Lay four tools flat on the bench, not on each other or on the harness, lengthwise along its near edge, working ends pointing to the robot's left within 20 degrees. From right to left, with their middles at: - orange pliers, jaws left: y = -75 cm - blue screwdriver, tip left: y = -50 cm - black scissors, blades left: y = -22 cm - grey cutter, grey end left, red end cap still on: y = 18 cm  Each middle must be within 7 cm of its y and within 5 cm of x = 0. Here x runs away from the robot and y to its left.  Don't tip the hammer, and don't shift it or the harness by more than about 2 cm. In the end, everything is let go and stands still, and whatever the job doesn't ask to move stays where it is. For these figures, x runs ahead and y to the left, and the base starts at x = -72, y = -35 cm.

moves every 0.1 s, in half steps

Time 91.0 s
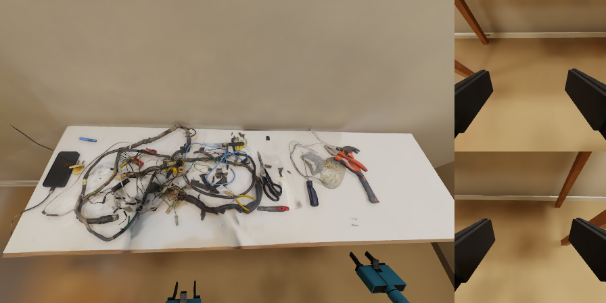C560 R677742248499566575600498504072e688704117 L469757217496567574600501505073e472708085 E500534

R500486500e500486500 L500486500e500486500 B500500499
R496472500e498472500 L504474498e502472500
R496464500e498464500 L504466500e502464500
R498466500e498464500 L502466500e500464500
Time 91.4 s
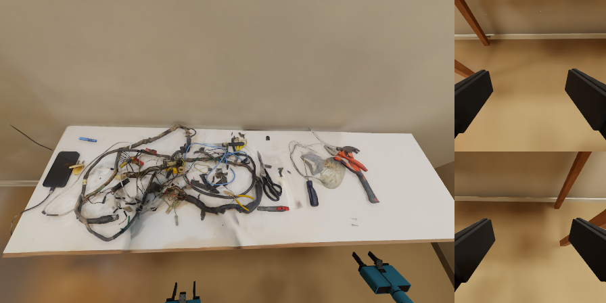C560 R677737248499566575600498504072e688700117 L469752217495568574600501505073e472703085 E500534

R498466500e498466502 L502466500e500466500
R498464500e498466502 L502466500e500466500
R498464502e498464502 L502464500e500464500
R496466502e498464500 L502464500e502464500
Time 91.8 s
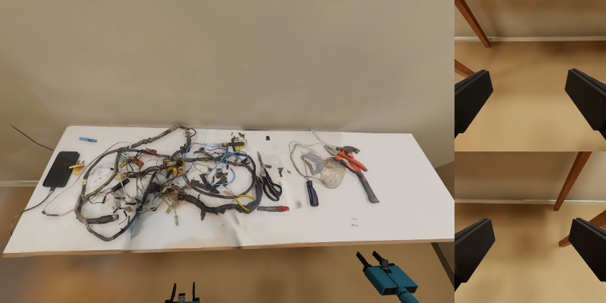C560 R677730248499566575600497504072e688693117 L469745217495568574600501505073e472696085 E500534

R496466500e498464500 L502466500e502464500
R498466500e498466500 L500466500e500464500
R498466500e500466500 L502464500e500466500
R498464500e500466500 L502466500e500466500
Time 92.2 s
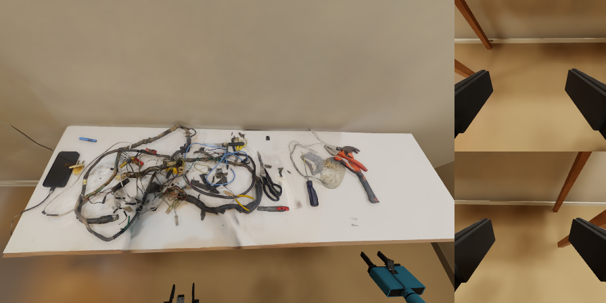C560 R676723248499566575600497504072e688686117 L469738217495568573600501505073e472689085 E500534

R498464500e498464500 L502466500e500464500
R498466500e498464500 L502466498e500464500
R498466500e498464500 L502464500e502464500
R498466500e498464500 L500464500e502464500
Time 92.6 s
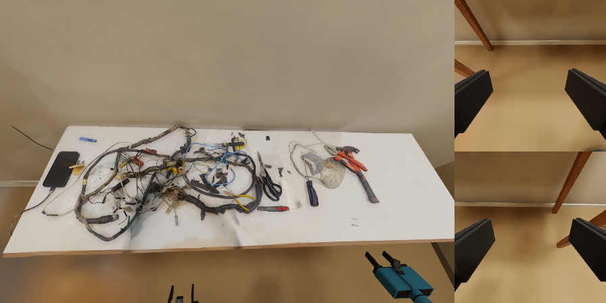C560 R676716248499566575600497504072e688679117 L469731217495568573600501505073e472682085 E500534

R498464500e498466500 L500464500e500464500
R498464500e498466500 L502466500e500466500
R498466500e498466500 L502466500e500466500
R496466500e500464500 L502466500e500464500
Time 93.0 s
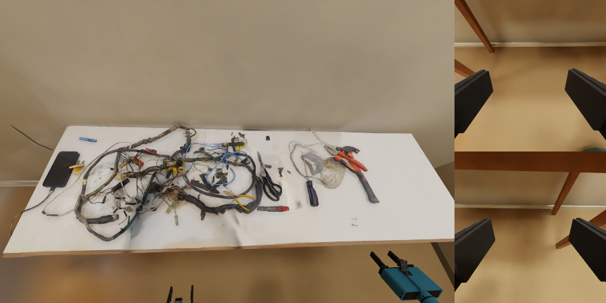C560 R677709248499566575600497504072e688672117 L469724217495568573600501505073e472675085 E500534

R496466500e500464500 L502466500e500464500
R500466500e498464500 L502464500e502464500
R500464500e498464500 L502464500e502464500
R498464500e500466500 L502464500e500466500
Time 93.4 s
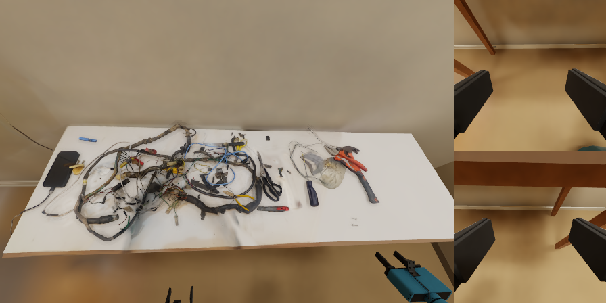C560 R676702248499566575600497504072e688664117 L469717217495568573600501505073e472668085 E500534

R498466500e500466500 L500466500e500466500
R500466500e500464500 L500466500e500464500
R498464500e498464500 L502466498e500464500
R498464500e498464500 L502466500e500464500
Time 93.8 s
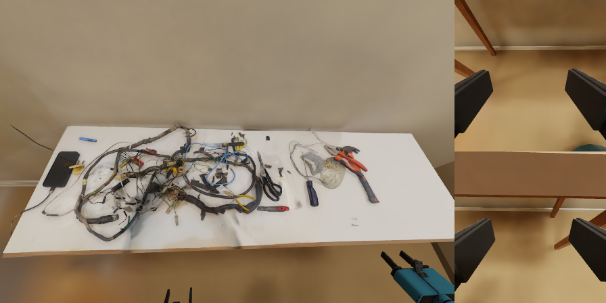C560 R676695248498566575600497504072e688658117 L469710217495568573600501505073e472661085 E500534

R498466502e498466500 L502464500e500466500
R500466500e500466500 L502464500e502466500
R498476500e500476500 L502478500e502476500
R498490500e500490500 L502490500e500490500
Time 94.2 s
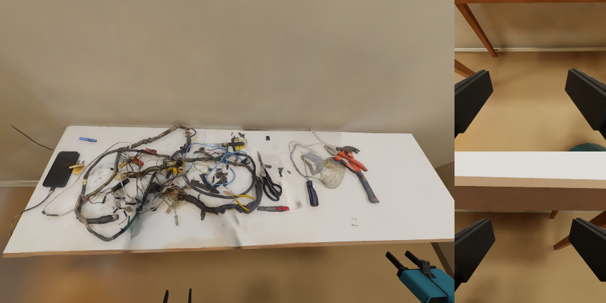C560 R676690248498566575600498504072e688652117 L469705217495568573600501505073e472656085 E500534

Re498496500 Le500496500
Re498496500 Le500496500
Re498496500 Le500496500
Re498496500 Le502496500
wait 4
R494480500492516500500 L512494497496508500464
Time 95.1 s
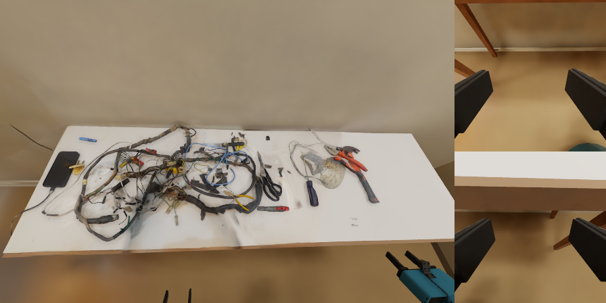C560 R677689247501567574600497501072e686652119 L470705217496568573600501504067e470656086 E500534

R490458497486530501500 L526486496492516500464
R474432502482544505500e435478578 L543474493488526501476
R472420500476556505500e424460608 L559466491484534503492
R467416508478554507500 L567458490480540505500
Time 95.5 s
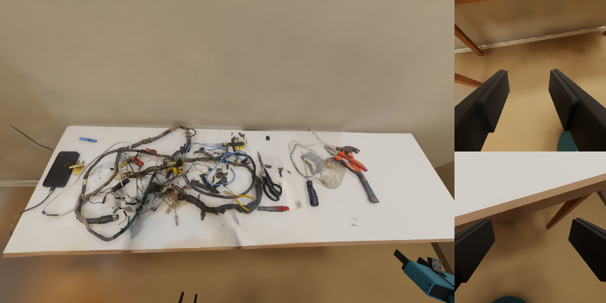C560 R674676246523579557594497465072e672646135 L481700214510577563599501483039e459653093 E500534

R465424508477556513500 L573454490480544505500
R465436512479556515460 L573454492482544507500
R467446512481556515460e458414606 L571454492481544509500
R469458514483556519470e476414595 L571456490481544511500
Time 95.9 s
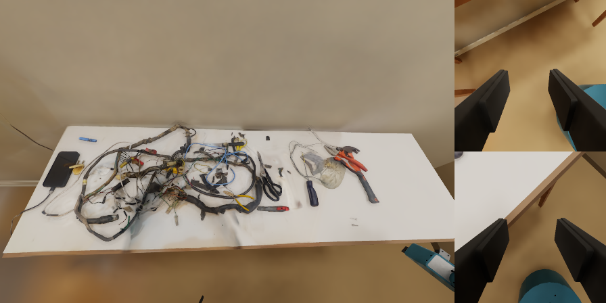C560 R667666247533590530570498428040e658630158 L497692211524587544587500451038e449647112 E500534

R473472516485556519486 L573452490483546513500
R469484516487556523495 L575452490485546513500
R469490516488556525500 L572452494485542515500
R469492516490556525500 L575454492485544517500
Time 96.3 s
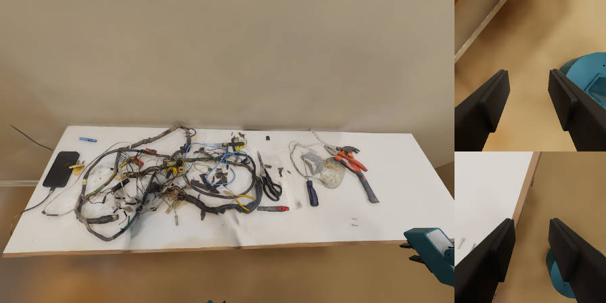C560 R661664249524597507532499405032e654613173 L513682208526594523566500425038e452638133 E500534

R471494516492556526500e519434549 L575454493489544517500
R471496516496556528500e526448538 L577452493491544517500
R479496515498556526500 L575456491491544519500
R471498514502558526500 L575454491491544521500
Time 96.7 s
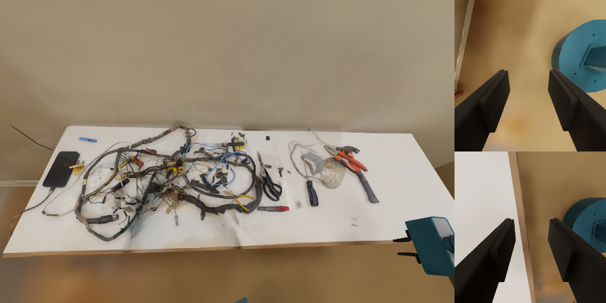C560 R654663253504600499488500401031e657604179 L529673205517598507537500407038e465627152 E500534

R471496516506558526500 L577452491493544522500
R471498516508556527500 L573456490497542520500
R473500516510558527500e515540481 L567460490499540518500e598466532
R475502513511550521500e514546473 L551470493499528512500e583484513
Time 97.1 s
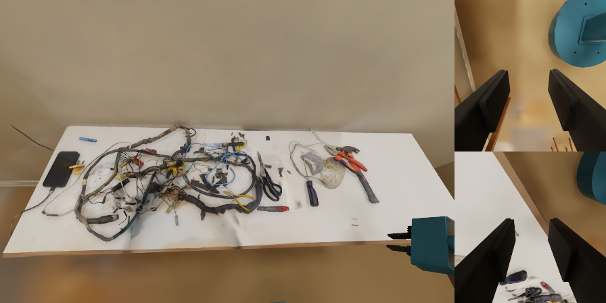C560 R648663256485599509447500416031e658608177 L542665202503600501507501400038e482618163 E500534

R481502509513542517500 L538480494498518508500
R490502503508522508500 L518490497500510504500
R496502500 L506496500
hold
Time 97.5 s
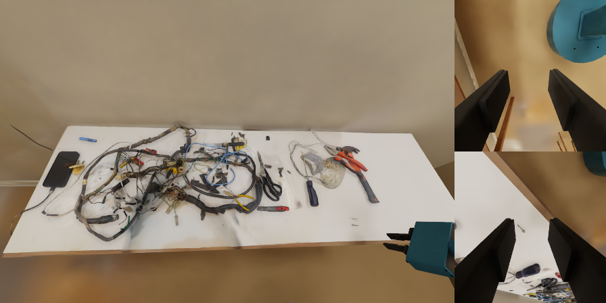C560 R647663257482597516435500424031e658613174 L546663202501600500501500400038e488616165 E500535

hold
hold
E500584
E500584
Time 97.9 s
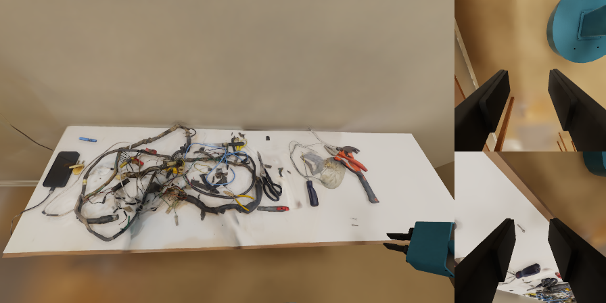C560 R647663257482597516435500424031e658613174 L546663202501600500501500400038e488616165 E500543

E500540
E500506
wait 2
B505499500
B510498500
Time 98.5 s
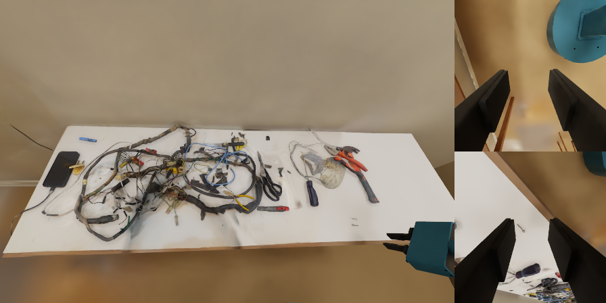C560 R647663257482597516435500424031e658613174 L546663203501600500501500400038e488616165 E500550

B515497500
B518496500
B518495500
B518495500
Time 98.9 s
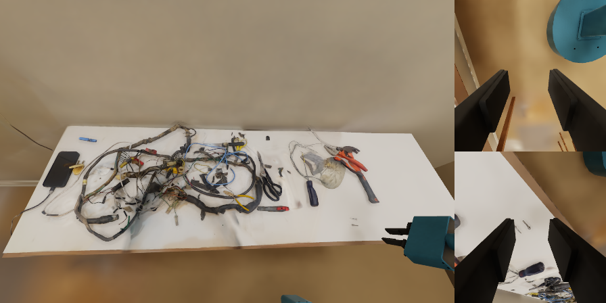C560 R647663261482597516435500424031e659613178 L547663207501600500501500400038e489616169 E500550

B518495500
B518495500
B519495500
B519495500
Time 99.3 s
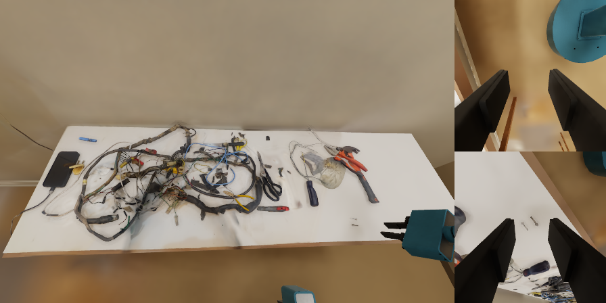C560 R648663266482597516435500424031e660613183 L548663212501600500501500400038e490616174 E500550

B519495500
B518495500
B518495500
B518495500
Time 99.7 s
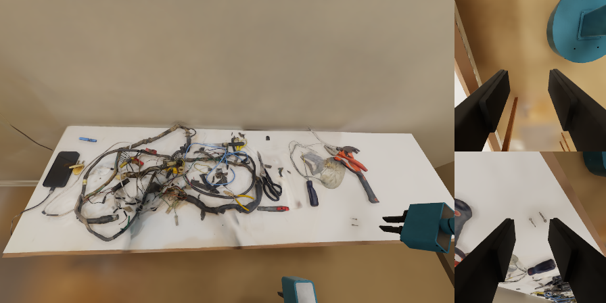C560 R649663271482597516435500424031e661613188 L549663217501600500501500400038e491616179 E500550

B518495500
B518495500
B518495500
B518496500
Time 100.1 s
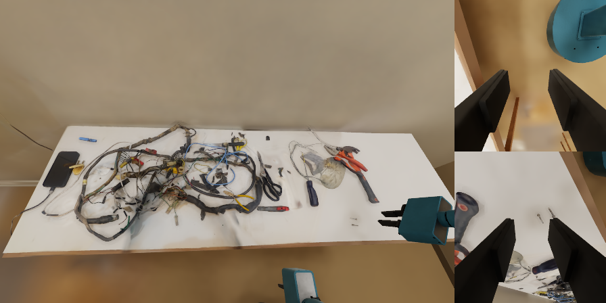C560 R650663276482597516435500424031e662613193 L549663221501600500501500400038e492616183 E500550

B519496500
B519496500
B519495500
B518495500
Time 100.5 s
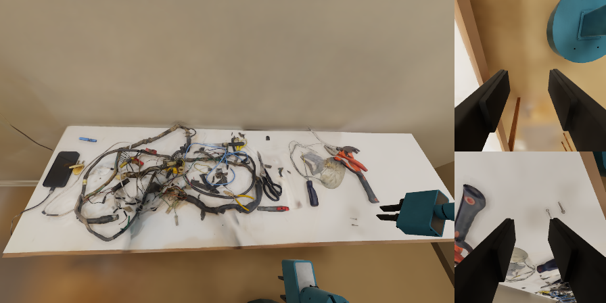C560 R651663281482597516435500424031e662613198 L550663226501600500501500400038e492616188 E500550

B518495500
B518495500
B518495500
B518495500
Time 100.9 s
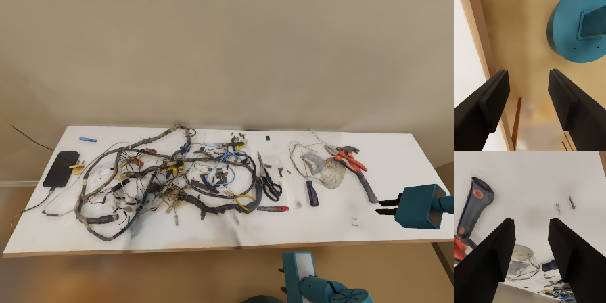C560 R651663285482597516435500424031e663613202 L551663231501600500501500400038e493616193 E500550

B518495500
B519495500
B519495500
B519495500
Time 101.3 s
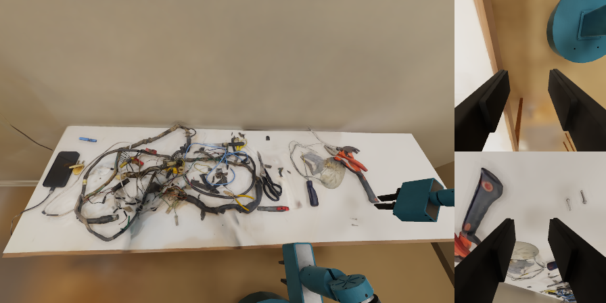C560 R652663290482597516435500424031e664613207 L552663236501600500501500400038e494616198 E500550

B518495500
B518495500
B518495500
B518496500
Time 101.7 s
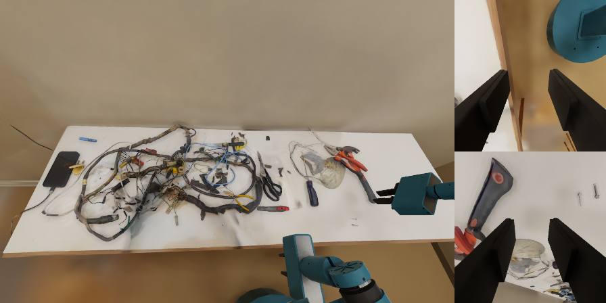C560 R653663295482597516435500424031e665613212 L553663240501600500501500400038e495616203 E500550

B519496500
B519496500
B519495500
B518495500
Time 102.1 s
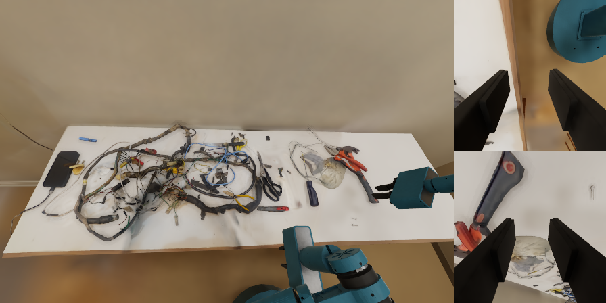C560 R654663300482597516435500424031e665613217 L553663245501600500501500400038e495616207 E500550

B518495500
B518495500
B518495500
B518495500
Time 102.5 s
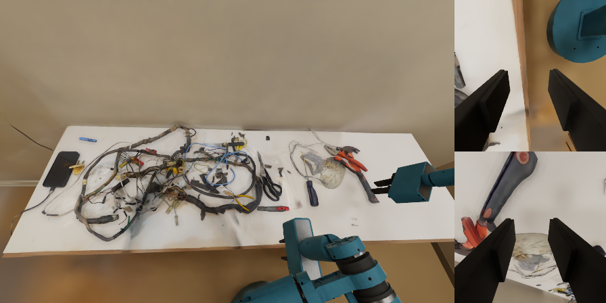C560 R655663305482597516435500424031e666613222 L554663250501600500501500400038e496616212 E500550

B518495500
B518495500
B519495500
B519495500
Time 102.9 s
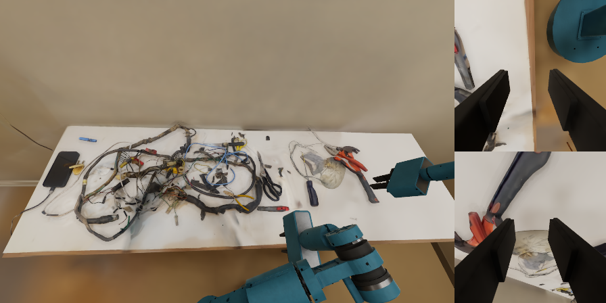C560 R656663309482597516435500424031e667613226 L555663255501600500501500400038e497616217 E500550

B519495500
B518495500
B518495500
B518496500
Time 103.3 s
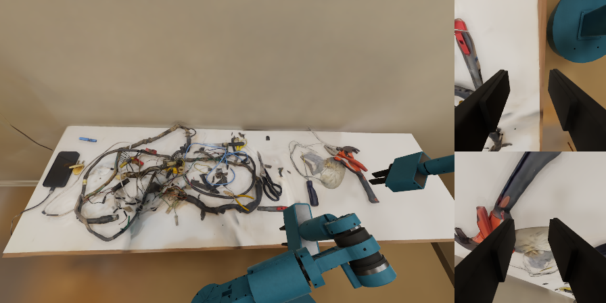C560 R656663314482597516435500424031e668613231 L556663260501600500501500400038e498616222 E500550

B518496500
B518496500
B518495500
B518495500
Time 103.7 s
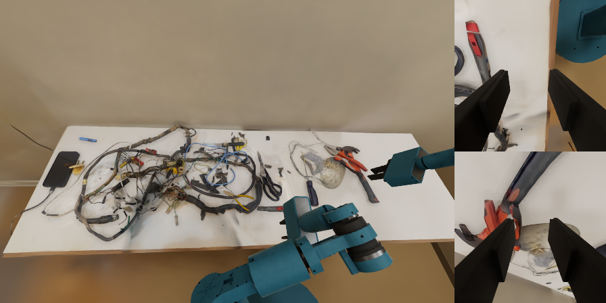C560 R657663319482597516435500424031e669613236 L557663264501600500501500400038e499616226 E500550

B519495500
B519495500
B519495500
B518495500
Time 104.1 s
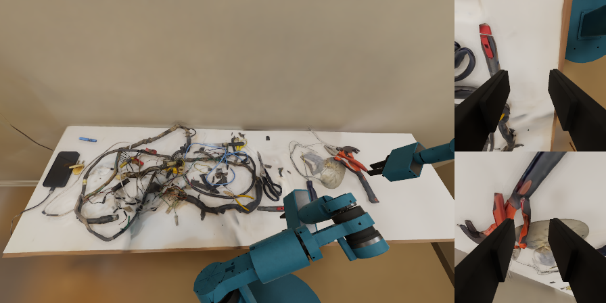C560 R658663324482597516435500424031e670613241 L557663269501600500501500400038e500616231 E500550

B518495500
B518495500
B518495500
B519495500
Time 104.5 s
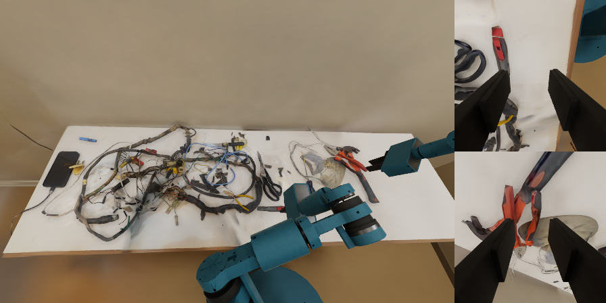C560 R659663328482597516435500424031e670613245 L558663274501600500501500400038e500616236 E500550

B519495500
B519495500
B518495500
B518496500
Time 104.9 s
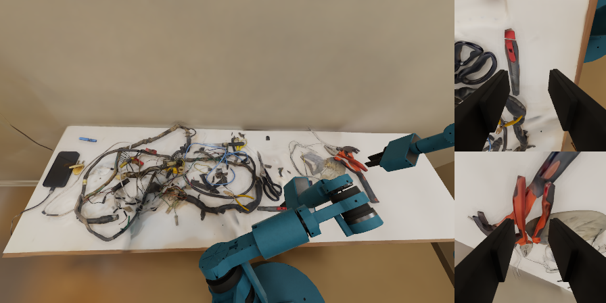C560 R660663333482597516435500424031e671613250 L559663279501600500501500400038e501616241 E500550

B513497500
B508498500
hold
hold
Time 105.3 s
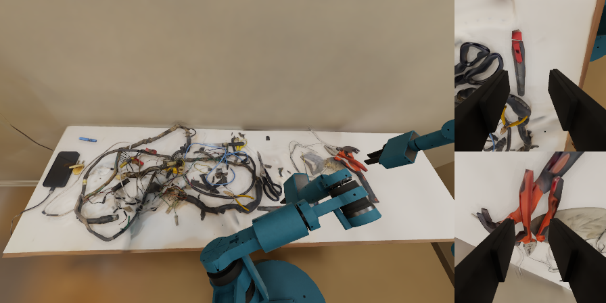C560 R660663336482597516435500424031e672613253 L559663281501600500501500400038e501616243 E500550

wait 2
R493508512502502502500 L492514506500500500493
R487518523504504504500 L483528513500498502493
R484530529504506506500 L473544518
R482538531504506506500 L469556522e491528477
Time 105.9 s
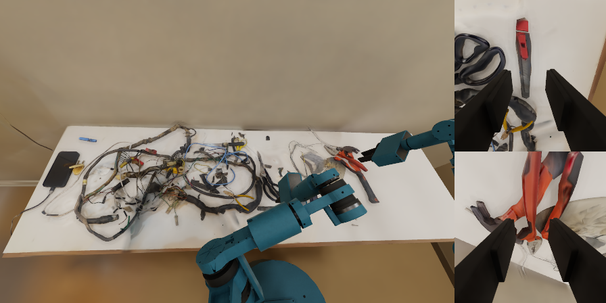C560 R657668341479596519433500426031e672613253 L556670285500600501501501400032e499618242 E500550

R489540519e520500501 L479554513e501532474
R496540506e522508497 L494550502
R504536498 L498540500
R502526498 L498530498
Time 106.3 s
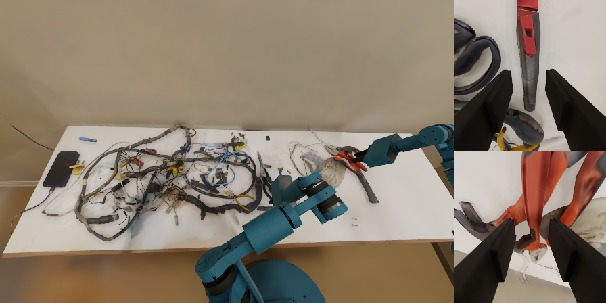C560 R656676343479596520432500427031e675613253 L554680286500600500502500400032e499623238 E500550

R500520500 L500524498e511516485
R500520500 L500522500e513518483
R502512500500500500469 L502514498498498500468
R500502500500500500469e512502499 L500504498498498500468
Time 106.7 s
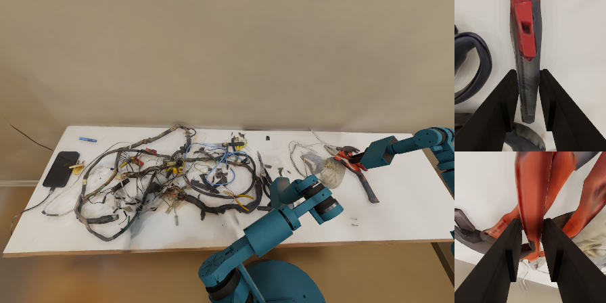C560 R656679343478596520432500427018e675614253 L553684286499600500502500400019e501625236 E500550

R500498500500500500482e510500501 L500498500500500500481
R504500500500500498483 L500498500500500500483
R500500500500500500483 L500500500500500500483
R500500500500500500483 L500500500500500500483
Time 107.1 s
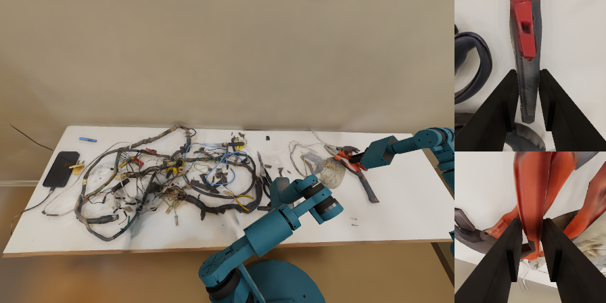C560 R656679343479596520432500427018e676613254 L553684286499600500502500400019e501625236 E500550

R502492498493500510490 L500488500
R502484498485502521490 L500476500
R504476502482504527490 L500468500
R506474502482502529490 L500460500
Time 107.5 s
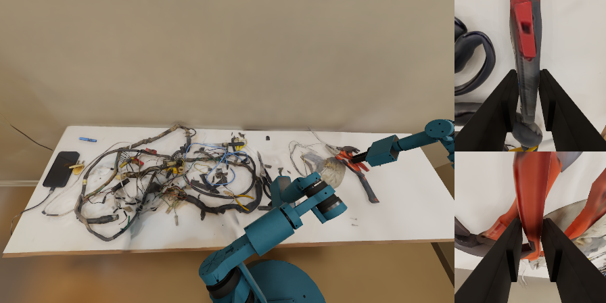C560 R656677342464593509433481428018e681606259 L553679285499600499502499400019e501624237 E500550

R512462503489502519490 L502448502
R518448505496502508490 L502442502
R514454505 L502452502
R516462505 L502464502
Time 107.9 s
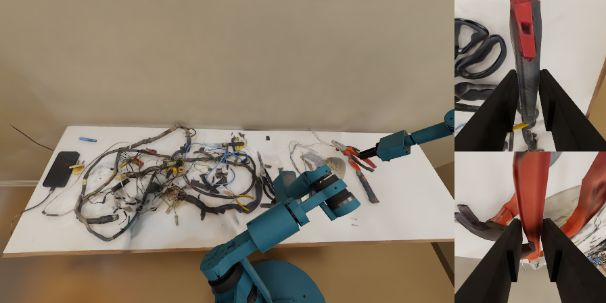C560 R658668343457590506434474430018e687600262 L553669285499600499502499400019e502621240 E500550

R510480503 L500480502
R504494502 L500494500
hold
hold
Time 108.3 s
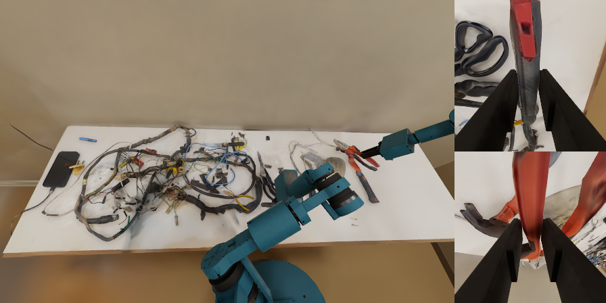C560 R659666343458590506434474429018e689599263 L553667285499600500502500400019e502620240 E500550

Re492506498
Re492506498
Re492506498
Re492506498
R505500488500496500490 L478500495
R509500477500490500490 L455500489
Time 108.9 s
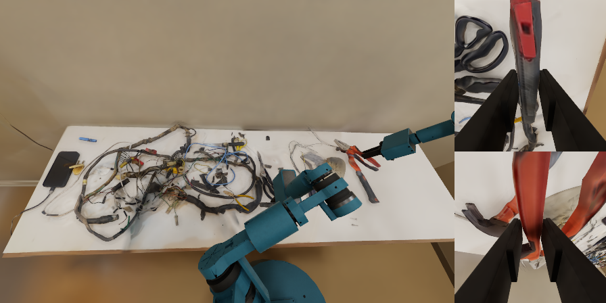C560 R660666341458590505435474428018e690601262 L550667285499600500502500400019e499621240 E500550

R514500461502484500490 L419500483
R517502447502478502490 L393500476500498500490
R524506431500472502490 L381500473
R527504423500470500490 L377500473500498498490
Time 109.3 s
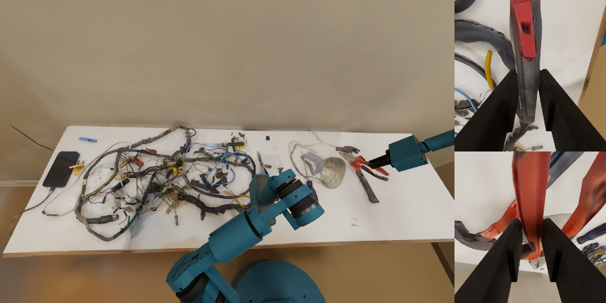C560 R664666328457590498450474417018e694610256 L528667280500600500503500400019e481625234 E500550

R529502420500468500490 L371502472
R529504420500468502490 L371500472500496500490
R529506420500468502490 L374500471
R529504418500468500490 L376500471
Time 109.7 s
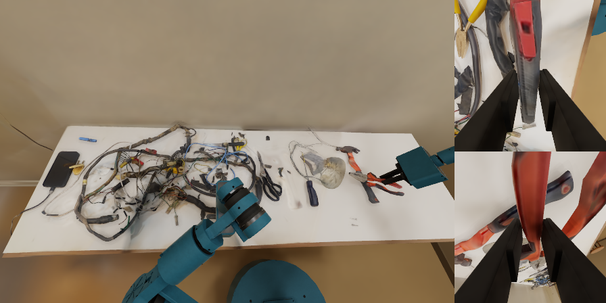C560 R670666311458590487473474407018e699620249 L501667274500600500505500400019e459627224 E500550

R529502418502468500490 L372500470500498502490
R527502419502466502490 L370500470
R527504419500466502490 L372500470500496500490
R529506422500468500490 L373500471
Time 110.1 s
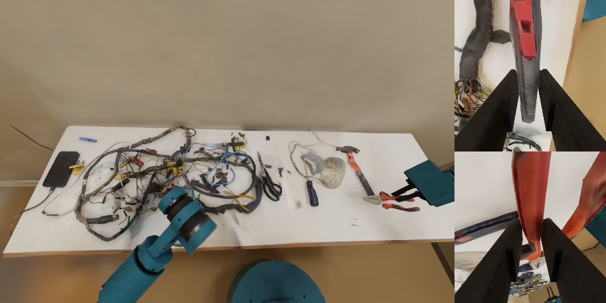C560 R676666293461589477497474403018e704627242 L474666267500600500506500400019e440624210 E500550

R526510429502472500490 L372500470
R522518437504476500490 L370500470500496502490
R515534457506482500490 L375506471
R510546473508488500490 L383512471
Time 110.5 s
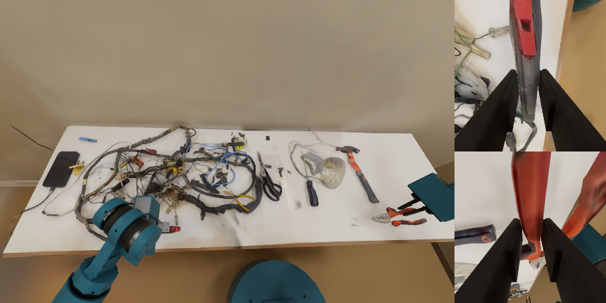C560 R680671282465590475513478403018e707633234 L448667262500600501507501400019e425618196 E500550

R505546486508496500490 L419538479
R500544496506500500490 L453560487
R500532498 L481562491
R500520496502498500490 L496554494
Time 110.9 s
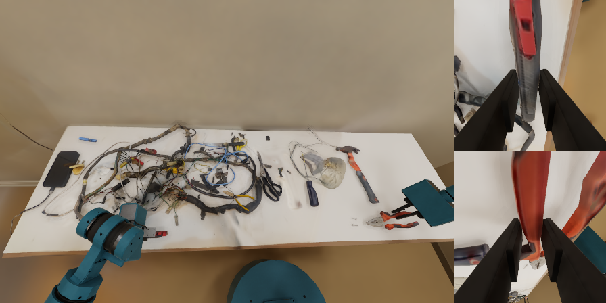C560 R680679281465591478514482403018e708637228 L439678260500600501508501400019e423618188 E500550

R500518498 L500542498
R500518498 L500530498
R500508498500500500514 L500514500500498498516
R498502500500500500512 L500504498500500498516
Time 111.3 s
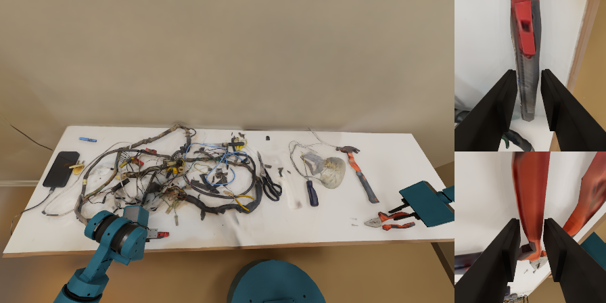C560 R680682281465591479514483403026e709638227 L439683259500600500508500400029e424620187 E500550

R498500500500500500507 L500500500500500500511
hold
hold
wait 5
R500484500 L500494500
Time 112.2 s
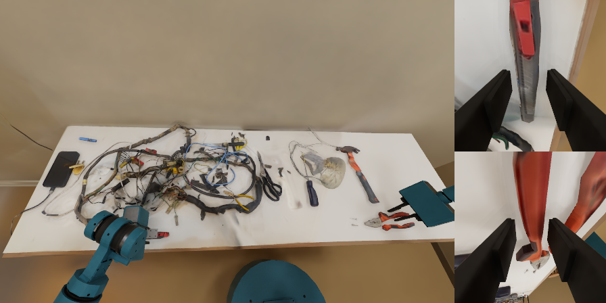C560 R680681281465591479514483403030e709638227 L439683259501600500508500400034e424620187 E500550

R500468500 L500490498
R500452502 L500488500
R500444502 L500486500
R467438510502518496522 L500484500
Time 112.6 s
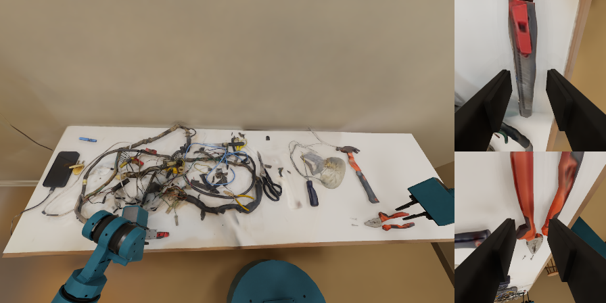C560 R679671281465592480511483402035e706636230 L439681259500600500508500400034e424620187 E500550

R439434518504538492522 L500484502
R411460523505548490511 L500484502500500500539
R396488526505556486500 L500484500500500500539
R389498522503560486500 L500480500500500500526
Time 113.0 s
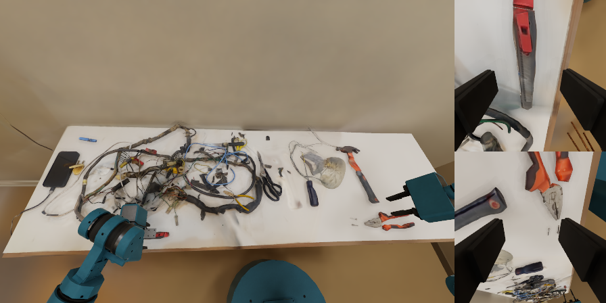C560 R661664287470595496469486406052e690637231 L439678259501600500508500400067e423618188 E500550

R391500522501558486500 L500480500500500500510
R391500522499558486500 L500476502
R391498522497558486500 L500472502
R389498522495558486500 L498468502
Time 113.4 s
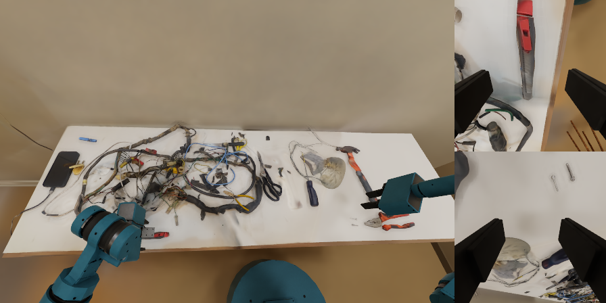C560 R638665292482598506428491431052e669635230 L439673259501600500508499400073e422616190 E500550

R389498522495558486500e421460514 L500466500
R391496522493558488500e431450524 L500468500
R397498522491556487500 L500472502
R395502522489554489500 L498476502
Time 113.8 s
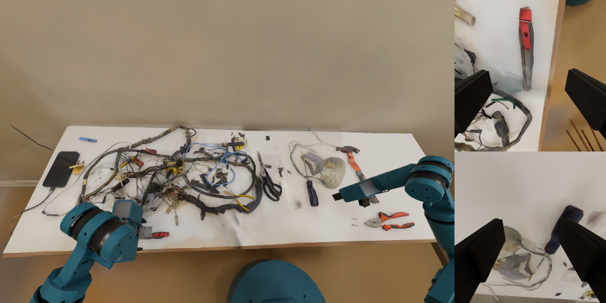C560 R614665297494600505404495471052e655623236 L439666259501600500508500400073e421614191 E500550

R402508524489554489500 L498480502e504502504
R431510520492540492500 L500484500e506504504
R457508518496526494500 L502490500
R479504509498514496500 L500494502
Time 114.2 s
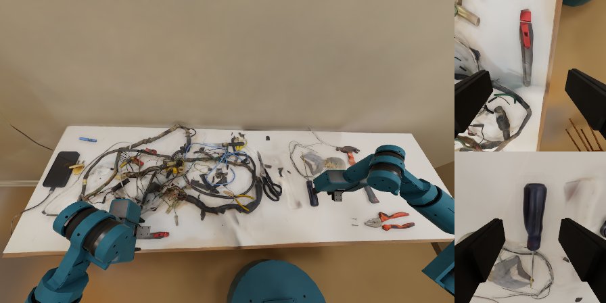C560 R600667300499600500400499498052e652608247 L439664259500600500508500400073e421614192 E500550

R500496506
hold
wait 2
R498516500
R496534500498502500500
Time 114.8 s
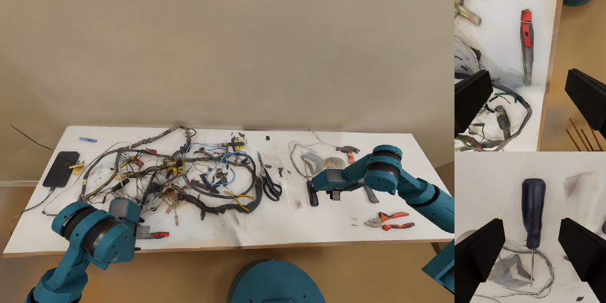C560 R600669300499600501400499499052e651607247 L439663259500600500508500400073e421614192 E500550

R498550498498504500500
R498556500
R498546498
R502530498
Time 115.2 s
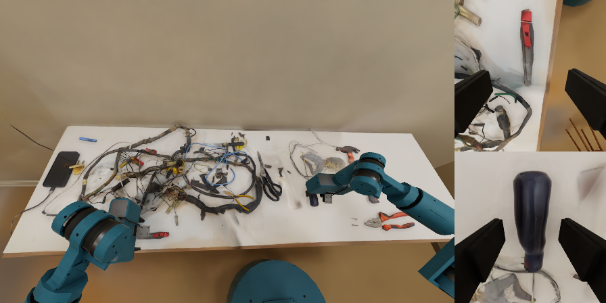C560 R599679300499600500400499501052e651608246 L439663259500600500508500400073e421614192 E500550

R502522500
R500520500e506494506
R500512500500502498460e506494506
R504502502500502498460
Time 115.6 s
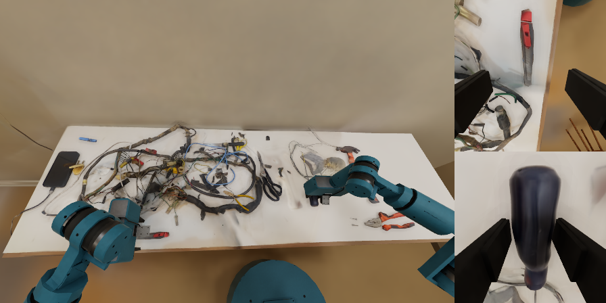C560 R599683300500600500400500502033e651608247 L439663259500600500508500400073e421614192 E500550

R502498500500500500461
R500500500500500500474
R500500500500500500474
R500500500500498500474
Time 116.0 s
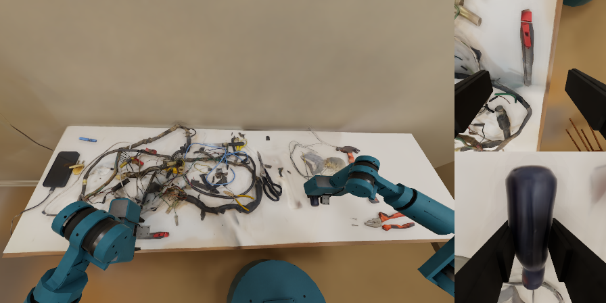C560 R599683300500600500400500502027e652608247 L439663259500600500508500400073e421614192 E500550

R500484500
R500468500
R500450502
R500438502
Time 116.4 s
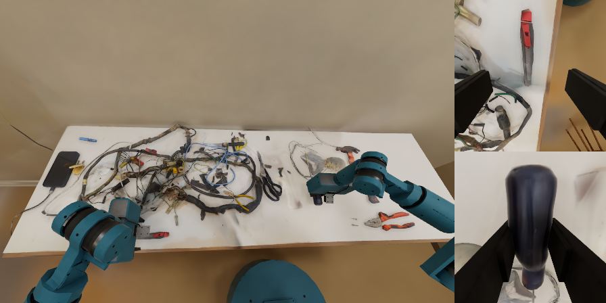C560 R599675300500600500400500501027e653606248 L439663259500600500508500400073e421614192 E500550

R500444502
R500452502
R500474502e511484515
R498494502e509490511
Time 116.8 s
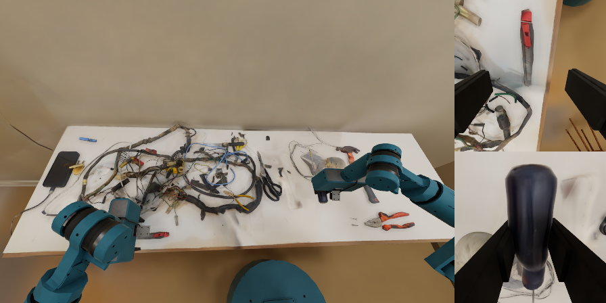C560 R599667300500600500400500501027e654603251 L439663259500600500508500400073e421614192 E500550

R502498502
hold
hold
hold
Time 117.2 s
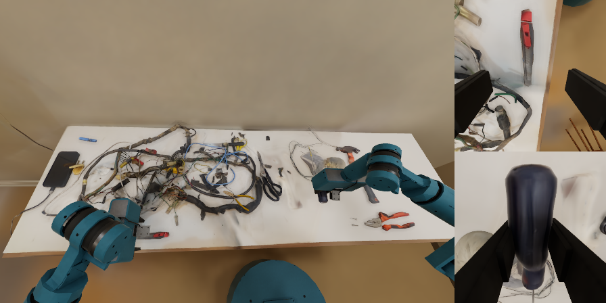C560 R599667300500600500400500501027e655603251 L439663259500600500508500400073e421614193 E500550

R507500490500484500490 L524500507502504500490
R513500481500466500490 L545500517500510500490
R520500473500454500490 L578500529500516500495
R522500467500448500490 L608500541500520500500
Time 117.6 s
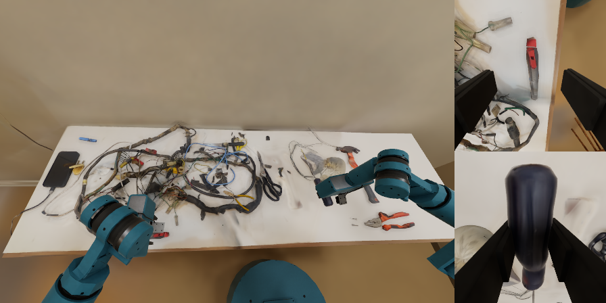C560 R602667296500600500404500473027e660606252 L451664263500600500500500400064e426616199 E500550

R522500467500448500490 L619500545500522500500
R522500467500446500490 L621498546502524500500
R522500469500446500490 L621498546502524498500
R524500467500444500490 L625498548500524498500
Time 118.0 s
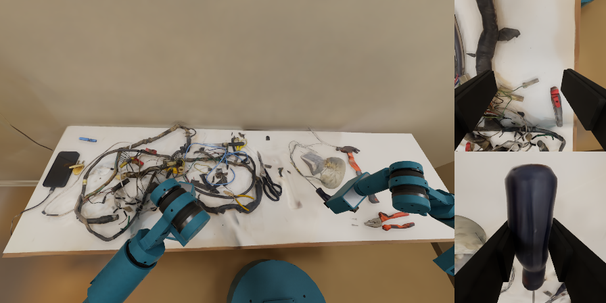C560 R606667288500600500424500435027e668611252 L477664273501600501482501402064e441620216 E500550

R524500467500444500490 L625498548500524500500
R524500467500446500490 L625498548500524500500
R522500467500446500490 L625498546500526500500
R522500467500446500490 L623498546502524500500
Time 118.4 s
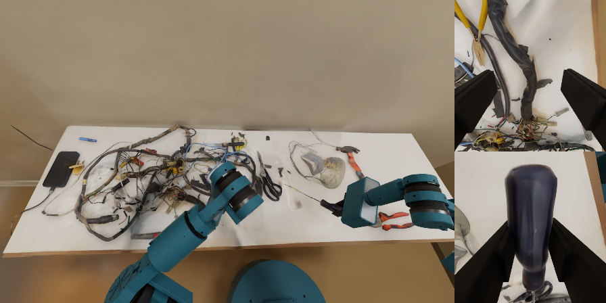C560 R611667281500600500458500409027e676613252 L503664283500600500465500406064e460619231 E500550

R524500467500446500490 L625498548502524500500
R524500467500446500490e523520489 L624498544500524500500
R522514467500446500490e523526483 L625498546500524500500
R518528469500450500490 L622498543500524500500
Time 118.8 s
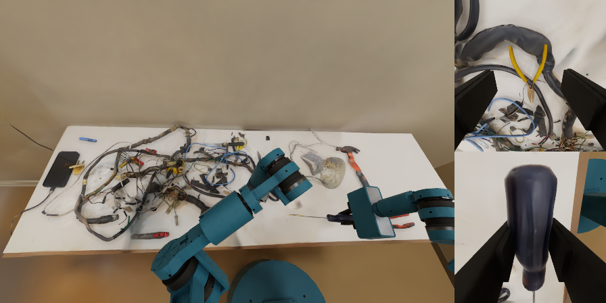C560 R616669274500600500498500400027e681617250 L530664293500600500448500414064e480614243 E500550

R515546483500472500490 L622498543500524500500
R506562492500490500490 L625498546500524500500
R504552496 L614524541500520500500
R502536498e497520482 L600550536500518500500e608476505
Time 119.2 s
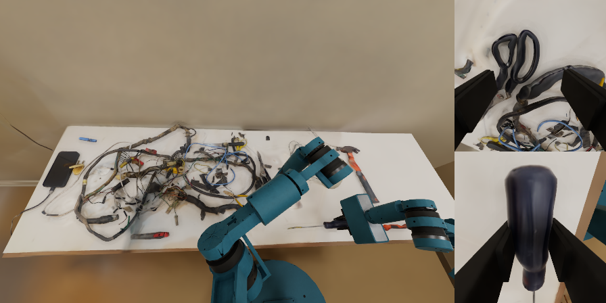C560 R617679272500600500508500400027e685621247 L555668303501600500434501425064e502606250 E500550

R500526500e495518484 L569550522500514500500e582488497
R498522496 L545544511500508500500
R500510498500500500516 L518524503
R502502500500500500516 L504504500
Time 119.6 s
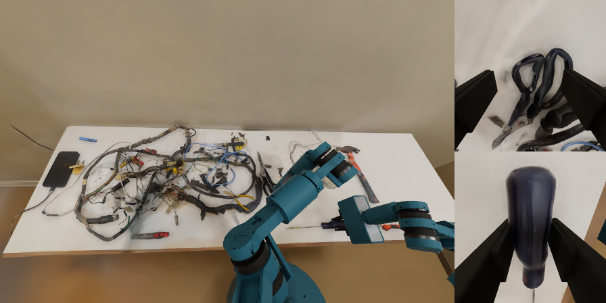C560 R617683272500600500507500400036e685623244 L563676305501600500430500428064e513604249 E500550

R500500500500500500512
hold
hold
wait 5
R500488500 L492506502
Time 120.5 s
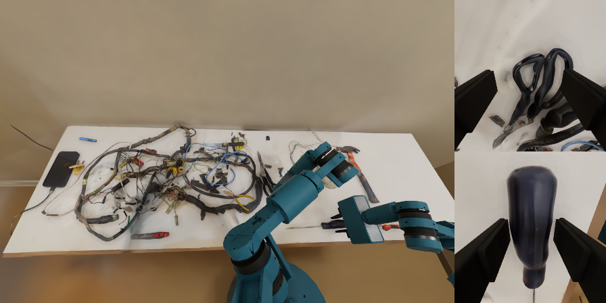C560 R617683272500600500507500400042e685623245 L563676305501600500430501428064e513604249 E500550

R500474500 L484514507
R502468500500500500530 L490518505
R502466500500500500530 L496518500
R510456497500500500518 L500514498
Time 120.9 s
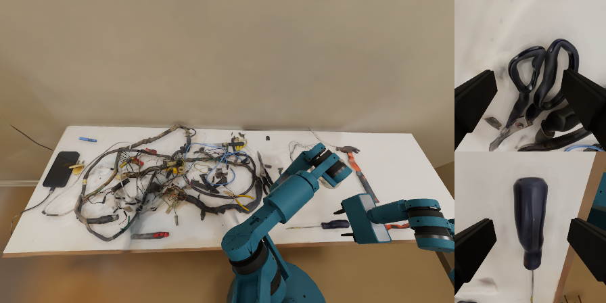C560 R618676271500600500508500400071e685621246 L562679306501600501430501428064e512605249 E500550

R520448493 L500512498
R525440491 L500512500
R527434490 L500514500
R521448491e500502500 L500512500
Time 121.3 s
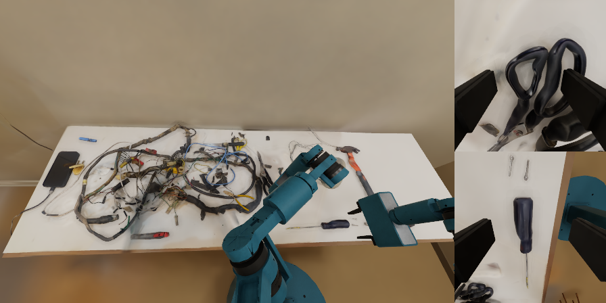C560 R623663269501600500507500400072e687619249 L562682306501600500430501428064e513605249 E500550

R516464495e494506494 L500514498
R506484496 L500508498498500500460
R500496500 L498502500498500500460
L500500500500500500460
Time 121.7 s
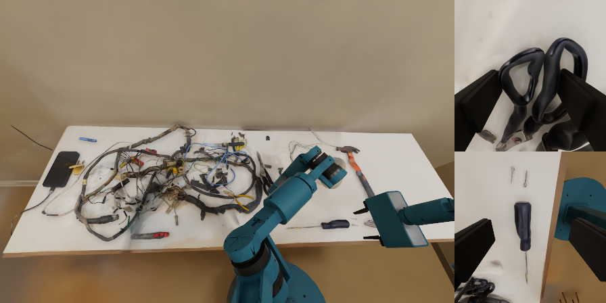C560 R625660269500600500507500400072e687620248 L561683306500600500430500429054e514606248 E500550

L500500500500500500460
L500500500500500500460
L504484500
L508468500
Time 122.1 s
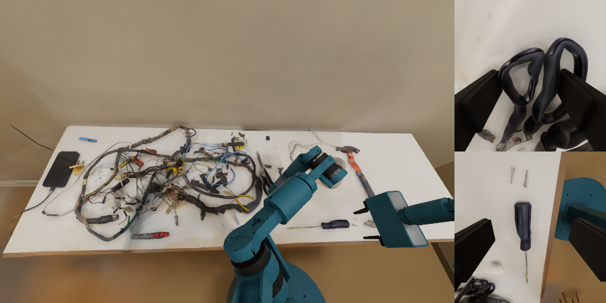C560 R625660269500600500507500400072e687620248 L562682306500600499430499429054e514605249 E500550

L506448502
L504434502
L504440504
L502450502
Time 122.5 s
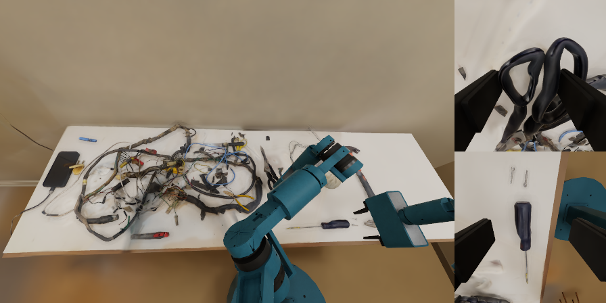C560 R625660269500600500507500400072e687620248 L563670306500600499430500429054e513601251 E500550

L500472500
L500492502
hold
hold
L491500481500478500490
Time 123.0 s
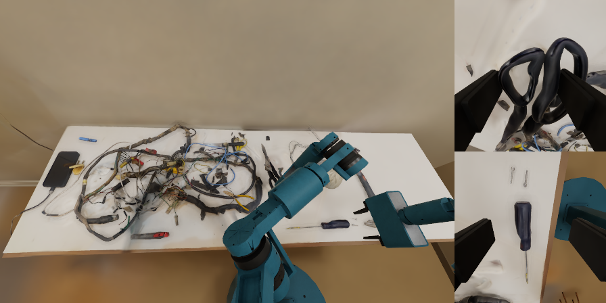C560 R625660269500600500507500400072e687620248 L563667305500600500433500426054e512602251 E500550

L480498461500454500490
L477500449500442500490
L473502442500436500490
L474502438498436500490
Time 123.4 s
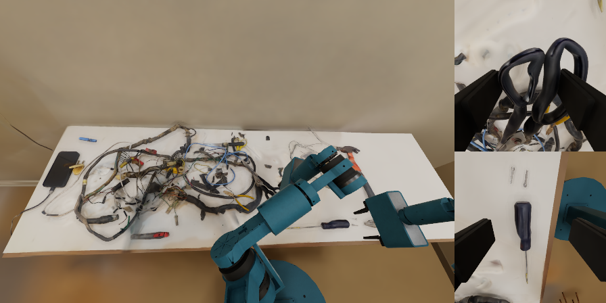C560 R625660269500600500507500400072e687620248 L557666294499600500473500404054e507613245 E500550

L474502438500434500490
L474502438500432498490
L474502438500432498490e480550461
L475504440500434500490e482542463
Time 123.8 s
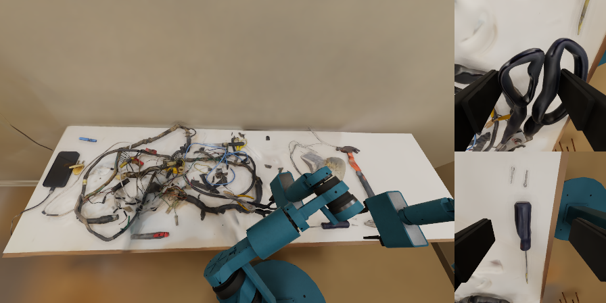C560 R625660269500600500507500400072e687620248 L551667282500600500526500403054e504625235 E500550

L471506440500436500490
L479536453498450500490
L488564465498466500490
L493564480500484500490e474528470
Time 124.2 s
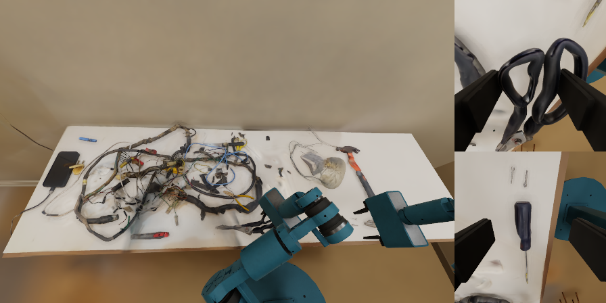C560 R625660269500600500508500400072e687620248 L547675273500600500556500417054e503635226 E500550

L498558492e471514486
L498542500
L498530498
L498514500498500500514
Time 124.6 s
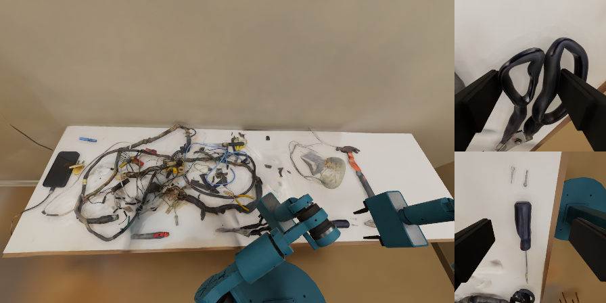C560 R625660269500600500508500400072e687620248 L547683272500600500557500418055e499637224 E500550

L498504500498500500507
hold
hold
hold
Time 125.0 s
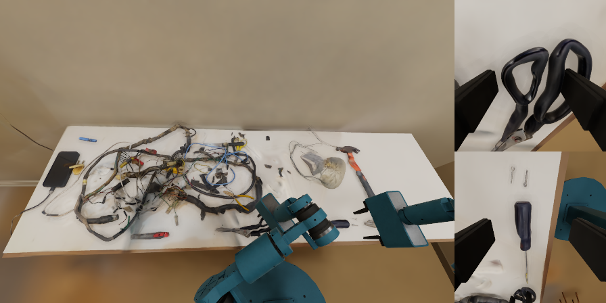C560 R625660269500600500508500400072e687620248 L547683272500600499556500417061e499637224 E500550

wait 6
L500486498
L500472500
L502464502502500500511
L502458500502498500511
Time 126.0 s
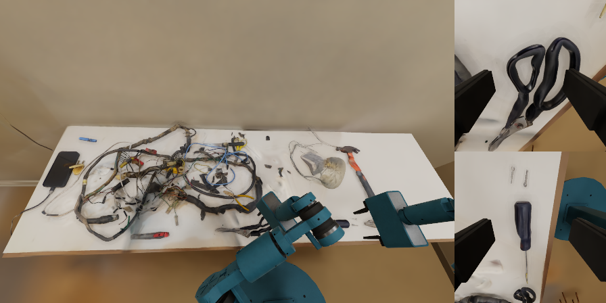C560 R625660269500600500508500400072e687620248 L546678272499600500557500418070e500635226 E500550

L502444500500500500505
L502430502e504472532
L502438504e498472530
L500454504
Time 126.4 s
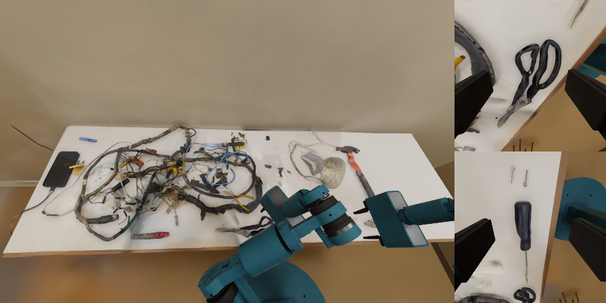C560 R625660269500600500508500400072e687620248 L547665272499600499556500417072e501631231 E500550

L500478502
L500494500
hold
hold
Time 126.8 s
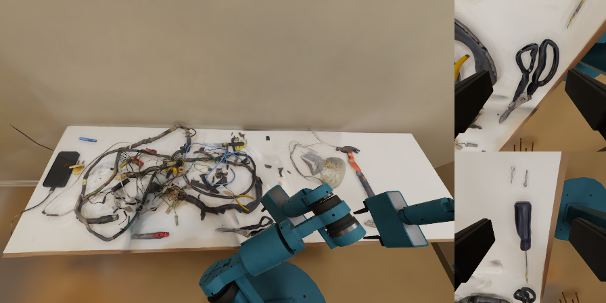C560 R625660269500600500508500400072e687620248 L547664272499600500556500417072e502630231 E500550

hold
hold
hold
hold
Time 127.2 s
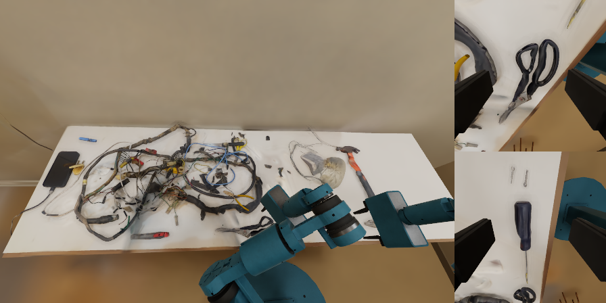C560 R625660269500600500508500400072e687620248 L547664272499600500556500417072e502630231 E500550

hold
hold
hold
hold
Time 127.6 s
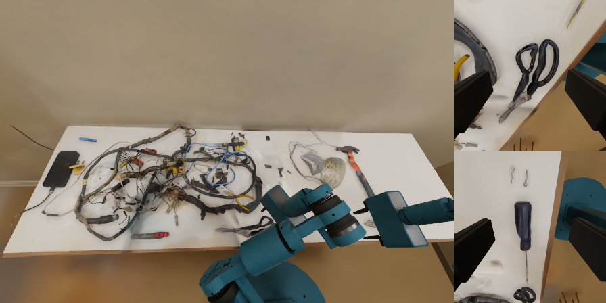C560 R625660269500600500508500400072e687620248 L547664272499600500556500417072e502630231 E500550

hold
hold
hold
hold
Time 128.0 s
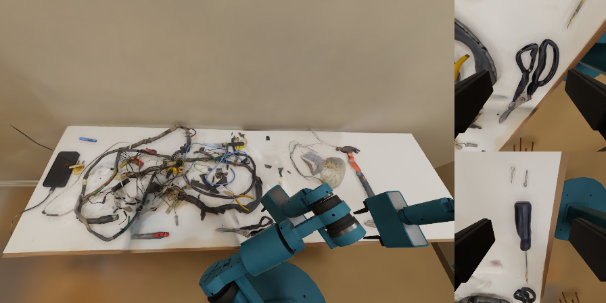C560 R625660269500600500508500400072e687620248 L547664272499600500556500417072e502630231 E500550

done
